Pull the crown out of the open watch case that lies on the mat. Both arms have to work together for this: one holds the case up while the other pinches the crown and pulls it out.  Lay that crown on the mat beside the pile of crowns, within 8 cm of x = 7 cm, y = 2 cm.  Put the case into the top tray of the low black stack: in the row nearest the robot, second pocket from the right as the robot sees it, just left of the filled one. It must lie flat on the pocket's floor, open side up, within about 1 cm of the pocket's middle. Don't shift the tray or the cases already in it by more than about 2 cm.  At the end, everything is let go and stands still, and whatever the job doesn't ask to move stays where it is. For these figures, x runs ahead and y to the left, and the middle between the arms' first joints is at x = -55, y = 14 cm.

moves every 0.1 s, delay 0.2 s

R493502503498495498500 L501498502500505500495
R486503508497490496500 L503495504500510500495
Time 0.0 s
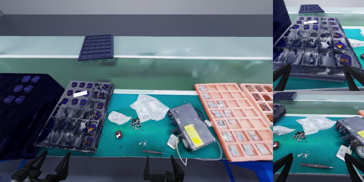C556 R523628250500537593600500500099e533625130 L413626254505533594600499495099e396625133

R478506514495483493493 L499493506499515502485
R474507519494479490492 L500490510499520502489
R472506522494477489490 L498489512500521503483
R472509520493477490495 L497491512500520503490
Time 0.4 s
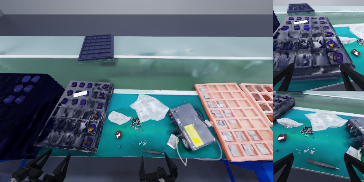C556 R516631251487543589598494518094e538624134 L416624254523535591597497477085e389623136

R473510519493478490493 L501494510499520503484
R474511519493478490495 L503495510499521503491
R473511519493478490492 L505496510499521502486
R475511520493478489495 L504498512498520502491
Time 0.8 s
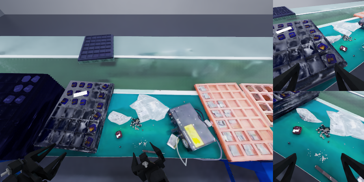C556 R503634258465555576585485550084e547620150 L418620257549535580585499448063e373617146

R475511520493478489493 L508499511498520501487
R476512520492479489495 L509500511499520502492
R476513520492479489492 L510501510499520501488
R475513520492479489495 L511501511498520501493
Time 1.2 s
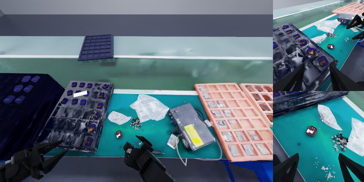C556 R489638264450569552557481580073e550612172 L424618259573537557561501421043e364608161

R474513519491479490493 L512502512498519501490
R469513517491478491495 L514502511499520500494
R471517515491478490492 L514503511499520500489
R478521514491479489495 L516504513498519501493
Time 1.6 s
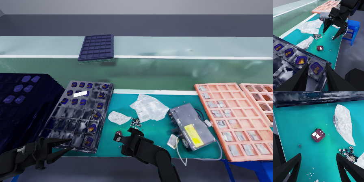C556 R480642270447580527525485595064e546599194 L431617261588536531533501405029e363600178

R487519511492484490495 L518502511498515500493
R493516508494489491500 L515501509498511499500
R499510504496495495500 L506501505498505499500e502484518
R502506501497499496500 L502501504e496488508
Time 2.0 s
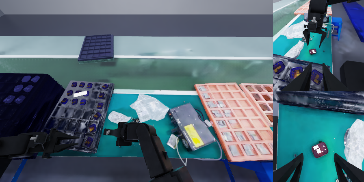C556 R473647274451587508501491600058e536585211 L436618263592538511511501401019e367593192

R502501501 L497501499
L494499501
R497500500 L496497502
R497499501 L497497501
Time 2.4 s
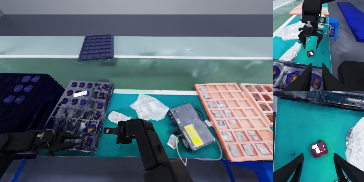C556 R473649275454589505498494600058e531580215 L439619264593537507508499400018e369591196

R497500500 L497497502
R497500500 L498498501
L500498501
hold
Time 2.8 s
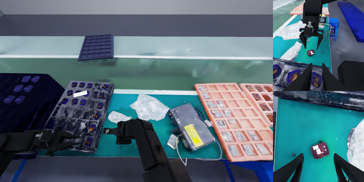C556 R473650274454589504498494600058e531580215 L438619264593537508508499400018e368590196

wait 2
R500498501
R498505502
R495511502
R496514501
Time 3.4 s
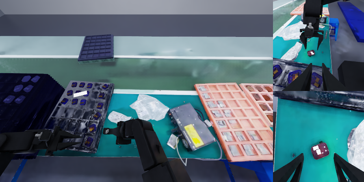C556 R473650275454589504497494600058e530580216 L438618264593537508508499400018e368590196

R498511500
R501509501
R502508502
R501508501
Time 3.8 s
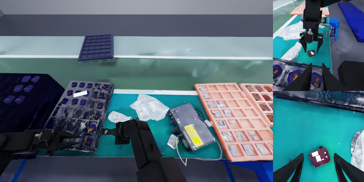C556 R471655275453588504497494600058e525578218 L438618264593537508508499400018e368590196

R500508500
R501508500
R501507501
R502504501
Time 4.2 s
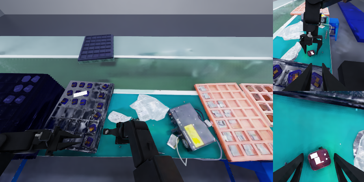C556 R470657275453588504497494600058e523576218 L438618264593537508508499400018e368590196

R502504499
R502503498
R502503498
R502502499
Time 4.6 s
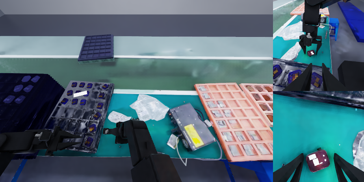C556 R470657276454588504497494600058e520575219 L438618264593537508508499400018e368590196

R502502499
R502501500
R502501500
hold
R501500500501500501470
R500500500500500501470
R499501498500500501482
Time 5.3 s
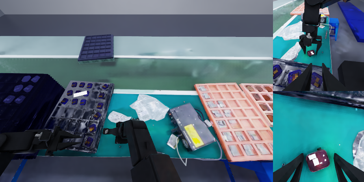C556 R470658276455589504497493600045e520575219 L438618264593537508508499400018e368590196

R502502499500500499486
R499501499500500501486
R502502499500500500486
R502501500
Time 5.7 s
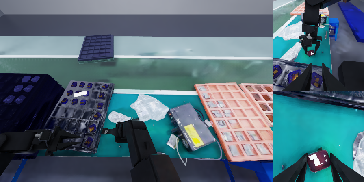C556 R469658276454589504496493600042e521575219 L438618264593537508508499400018e368590196

R502501499
R502501500
R502501500
hold
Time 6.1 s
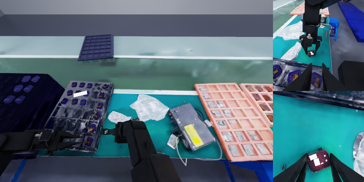C556 R469658276454589504496493600042e521576219 L438618264593537508508499400018e368590196

hold
R501490500
R501481500
R505468497500504507490 L508502501500501500500
R506458494499508512490 L517504502e503492510
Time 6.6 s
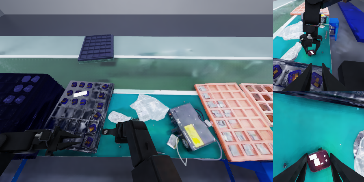C556 R471657275456590504497494600042e524578217 L438618264593537508508499400018e368590196

R510459490500512517490 L531507503500503500500e511492516
R515465487500515518490 L540511499500507501500
R515466485500516519490 L543511503500505500500
R517466485500516518490 L550509503499505499500
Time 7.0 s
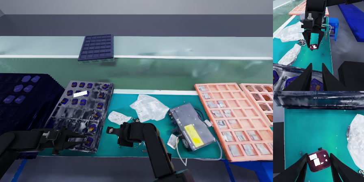C556 R477643270442581509516501599042e540592204 L445620265592538506506501400018e371588200

R514469490502512513490 L546510502499505500500
R510474493502508510490 L543510503499504500500e529494520
R501482498502504506490 L543512502499503499500e529494519
R499489502503501502490 L543515499499503501500
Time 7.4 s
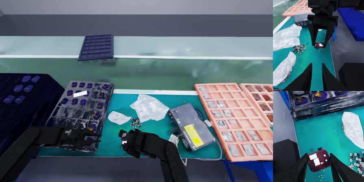C556 R483634264429568519533509594042e548603189 L462623267593537501501501400018e382588206

R498494502 L536515498
R499496501 L529512497
R499496501 L518508499
R499497501 L512505499
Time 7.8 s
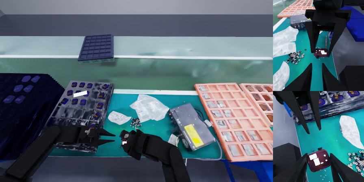C556 R483633264429567521534508594042e549604187 L474627267593537499499500400018e390587211

R499498501 L509503498
R499498501 L507502498
R499498501 L506502498
R499498501 L506502498
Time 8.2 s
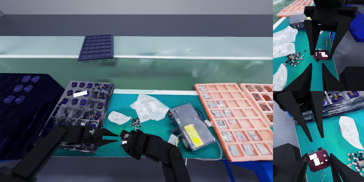C556 R483632265429567521534507594042e549604187 L476629267593537499499500400018e392587211

R499499501 L506501498
L506500498
L503500499
hold
hold
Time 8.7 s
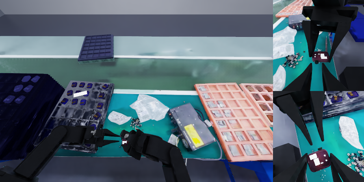C556 R483632265429567521535507594042e549604187 L478629267593537498498500400018e393587211

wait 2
L503502501
L505504501
L507503501
L506502500
L505501500
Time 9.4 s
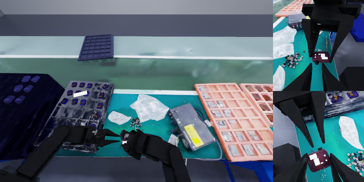C556 R483632265429567521535507594042e549604187 L479630267593538498498500400018e395587212

L503501500
hold
hold
hold
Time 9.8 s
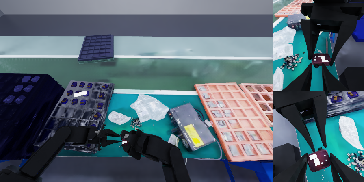C556 R483632265429567521535507594042e549604187 L480631267593538498498499400018e396587212

hold
L499497501
L499496501
L499495502
L499496501
L500496501
L500497501
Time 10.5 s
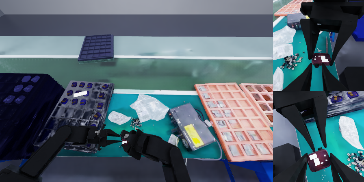C556 R483632265429567521535507594042e549604187 L480630267592539498498500400018e396587212

L500497500
L499497501
L499498500
L499499500
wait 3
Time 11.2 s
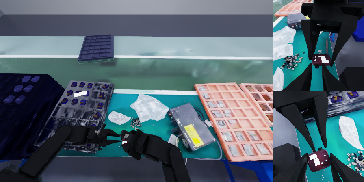C556 R483632265429567521535507594042e549604187 L480630267592538498498499400018e396587213

hold
hold
hold
hold
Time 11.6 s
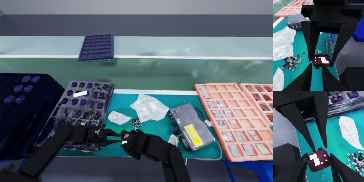C556 R483632265429567521535507594042e549604187 L481630267593538498498500400018e396587213

hold
L499500500500500500482
L499500501500500500482
L499500501500500500495
L499502500
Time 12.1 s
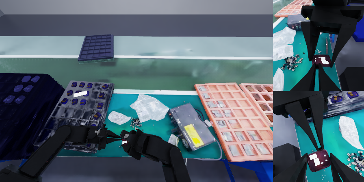C556 R483632265429567521535507594042e549604187 L481630267593538498498500400004e396587212

L499502500
L499502500
L498501500
L496499500
L493498500
L490498500
L491498501
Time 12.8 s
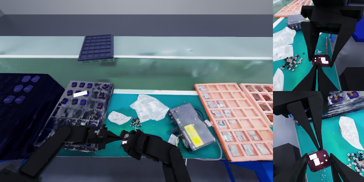C556 R483632264429567521534507594042e549604187 L480629267593538498498500400002e396587212

L492497502
L494495501
L492495501
L493497501
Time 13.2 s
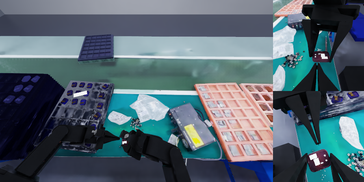C556 R483632264429567521534507594042e549604187 L478629267592538497497499400002e394587212

L497498501
L499498501
L500498501
hold
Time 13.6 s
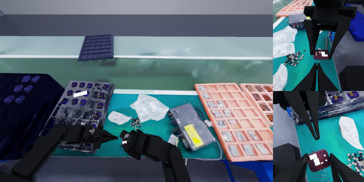C556 R483632264429567521534507594042e549604187 L476628267592538498498500400002e392587211

R505498499 L501503503499496502499
R510497498 L503506507499491504499
R519494498 L507513508498486506499
R528493498 L511518507497484508499
R531492498 L515516507497483509499
R529493497 L521511508498484508499
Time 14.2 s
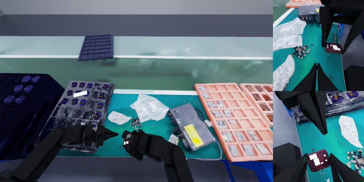C556 R486631264428567521534507594042e551604187 L475633272587548513516498401002e393592208

R522495496 L523509507498485507499
R518496497 L520513508497484508499
R510498497 L526522508496485508499
R505499498 L534531507495487508499
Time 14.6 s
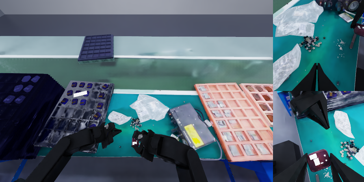C556 R496628263429567521535507594042e557601185 L478640278572561533542499409002e398599203

R503499498 L534531503494491507499
R502499498 L526529500494495506499
R503499498 L511521502498498505499
R503499498 L504517501
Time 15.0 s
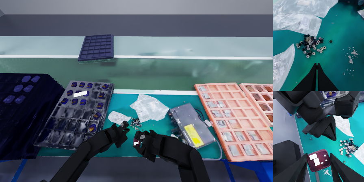C556 R497628263429567522535507594042e558601184 L489651281558570541559499419002e411602203

R503500499 L501515498
L502512498
L506507498
L506504499
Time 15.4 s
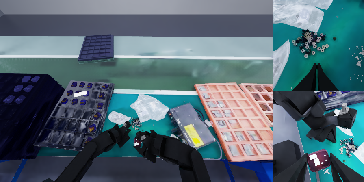C556 R497628263429567522535507594042e558601184 L488656282557572541559499420002e414600204

L506502498
L505502499
L505501499e502495505
L505501499
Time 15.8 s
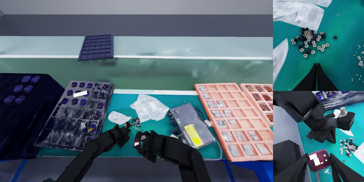C556 R497628263429567522535507594042e558601184 L489657282556572541560499420002e415600204

L503500499
hold
hold
hold
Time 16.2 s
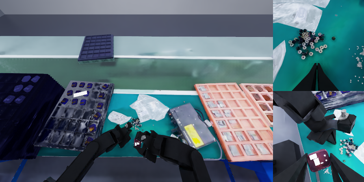C556 R498628263429567522535507594042e559601184 L490657281556572541558500419002e415599205

hold
hold
hold
hold
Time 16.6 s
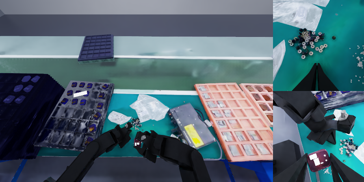C556 R498628263429567522535507594042e559601184 L490657281556572541558500419002e415599205

hold
L501500500499500499516
L500500500500500499516
L500500500500500500512
hold
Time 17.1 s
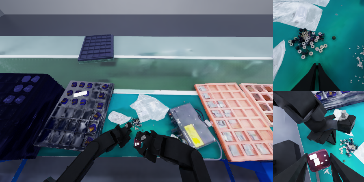C556 R498628263429567522535507594042e559601184 L490657281556572541559500419010e415599205

hold
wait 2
L498493499
L496487498
L488464495
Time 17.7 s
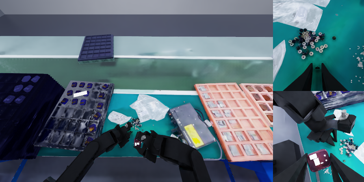C556 R498628263429567522535507594042e559601184 L490657281555573540558500419016e414600205

L474451491
L460448487505499495500
L458450482508501492500
R486500500 L454460475507501493500
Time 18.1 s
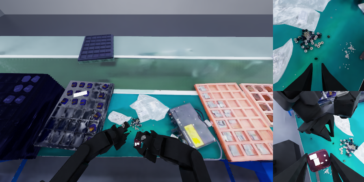C556 R498628263429567522535507594042e558601184 L485645278556574538558499418016e407603200

R472499501 L451464473507500493500
R450500500 L451464473507499493500
R430498500 L449466472507497494500
R422497497500497502490 L447472472507494496500
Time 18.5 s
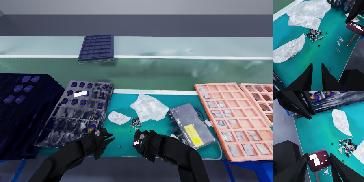C556 R493628264431568524538506592042e554603185 L465629267564563543557498418016e386609186

R426497498 L446476471506493496500
R430497500 L445482469505490496500
R429497500 L442485470505487498500
R428497501501497499490 L444489468504487498500
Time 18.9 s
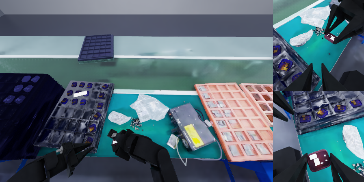C556 R466629264430567523537507593042e538607189 L444620257563556554566499425016e371610168

R430498503501497497490 L444489469505486497500
R431504504503495492490 L443490469505485498500
R432510504504494487490 L443492468504484499500
R444509502503494487490 L455491474503488499500
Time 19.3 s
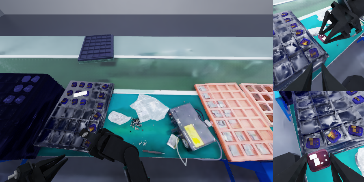C556 R442630266433570524535502594042e522605196 L422618246552550569580499440016e361609147

R456507501502495490490e469473524 L466492481502492500500
R475508502501498494490e485480518 L482493491502496500500
R486507500500498496490 L491494497
R494505499 L498497498
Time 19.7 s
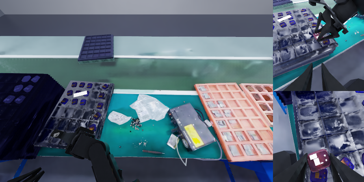C556 R425632267440577523530495595042e510599203 L409617239544548576587499450016e357606132

R495501500 L498497499
R494497500 L497497499
R494497501 L497497499
R494497501 L497498499
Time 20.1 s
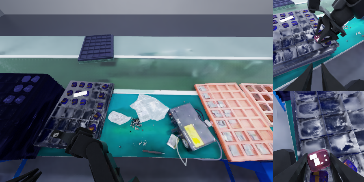C556 R425635268442579522529495595042e509596205 L408616238543547577587500451016e357606131

R494497500
R494496500
R496498499
hold
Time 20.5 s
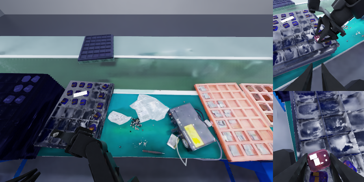C556 R424634268442578522529495595042e509596206 L408616238543547577587500451016e356605131

hold
hold
R496507500500500498490
R493511500500500497490
R491512498499500496490
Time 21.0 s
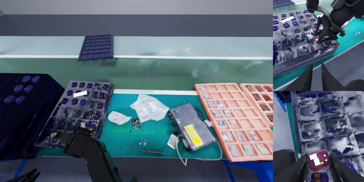C556 R423634268442579522529495596042e508596206 L408616238543547577587500451016e356605131

R493508498
R497507500e499492507
R500508501e502491507
R503509502500499497490
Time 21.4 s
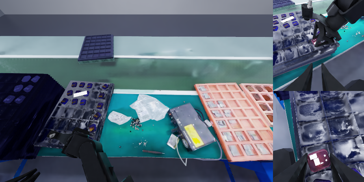C556 R419638267444580521530495595042e505594207 L408616238543547577587500451016e356605131

R506511503
R504510502
R503509501
R503506501
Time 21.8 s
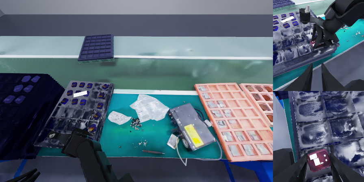C556 R419640267445581521529495596042e504591209 L408616238543547577587500451016e356605131

R502503501
R502502500
R502502500
R501502500
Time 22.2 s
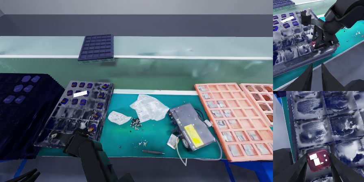C556 R419641268445581521529495596042e504591209 L408616238543547577587500451016e356605131

R501502500
R502502500
R502502500
R501502500
R502502500
R502502500
R502502500
hold
R501501500500500499514
R500500500500500499506
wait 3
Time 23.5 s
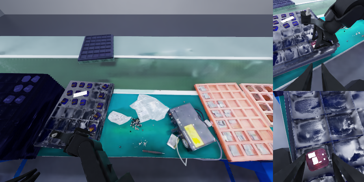C556 R420641268446582522529494595049e504591209 L408616238543547577587500451016e356605131

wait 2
R498493500
R497487500
R497475500
R496465500
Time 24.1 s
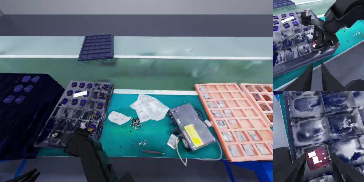C556 R421642268449583520529494596048e504591209 L408616238543547577587500451016e356605131

R503460500502500504500
R512462499502500504500e523501502
R513476503502501503500e521499504
R512494505503500499500
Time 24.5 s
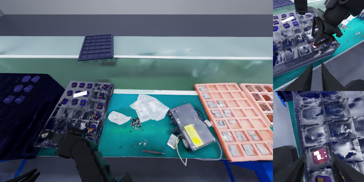C556 R419628266445581519528497596048e506591209 L408616238543547577587500451016e356605131

R501498501
R500497502
R499497502
R500497502
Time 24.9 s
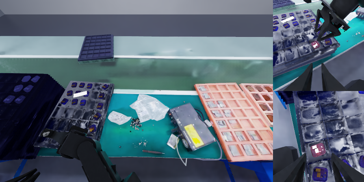C556 R423627267446582520529495596048e510591210 L408616238543547577587500451016e356605131

R500496501
R500497501
R499498501
hold
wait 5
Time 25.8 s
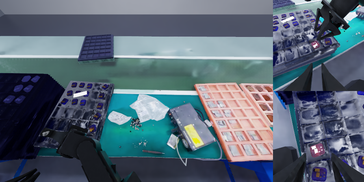C556 R423627267446582520529495596048e510591210 L408616238543547577587500451016e356605131

hold
hold
hold
hold
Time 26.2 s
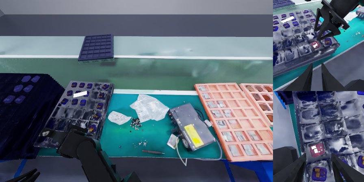C556 R423627267446582520529495596048e510591210 L408616238543547577587500451016e356605131

hold
hold
hold
hold
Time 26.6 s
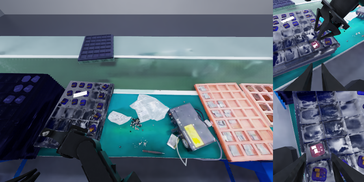C556 R423627267446582520529495596048e510591210 L408616238543547577587500451016e356605131

done
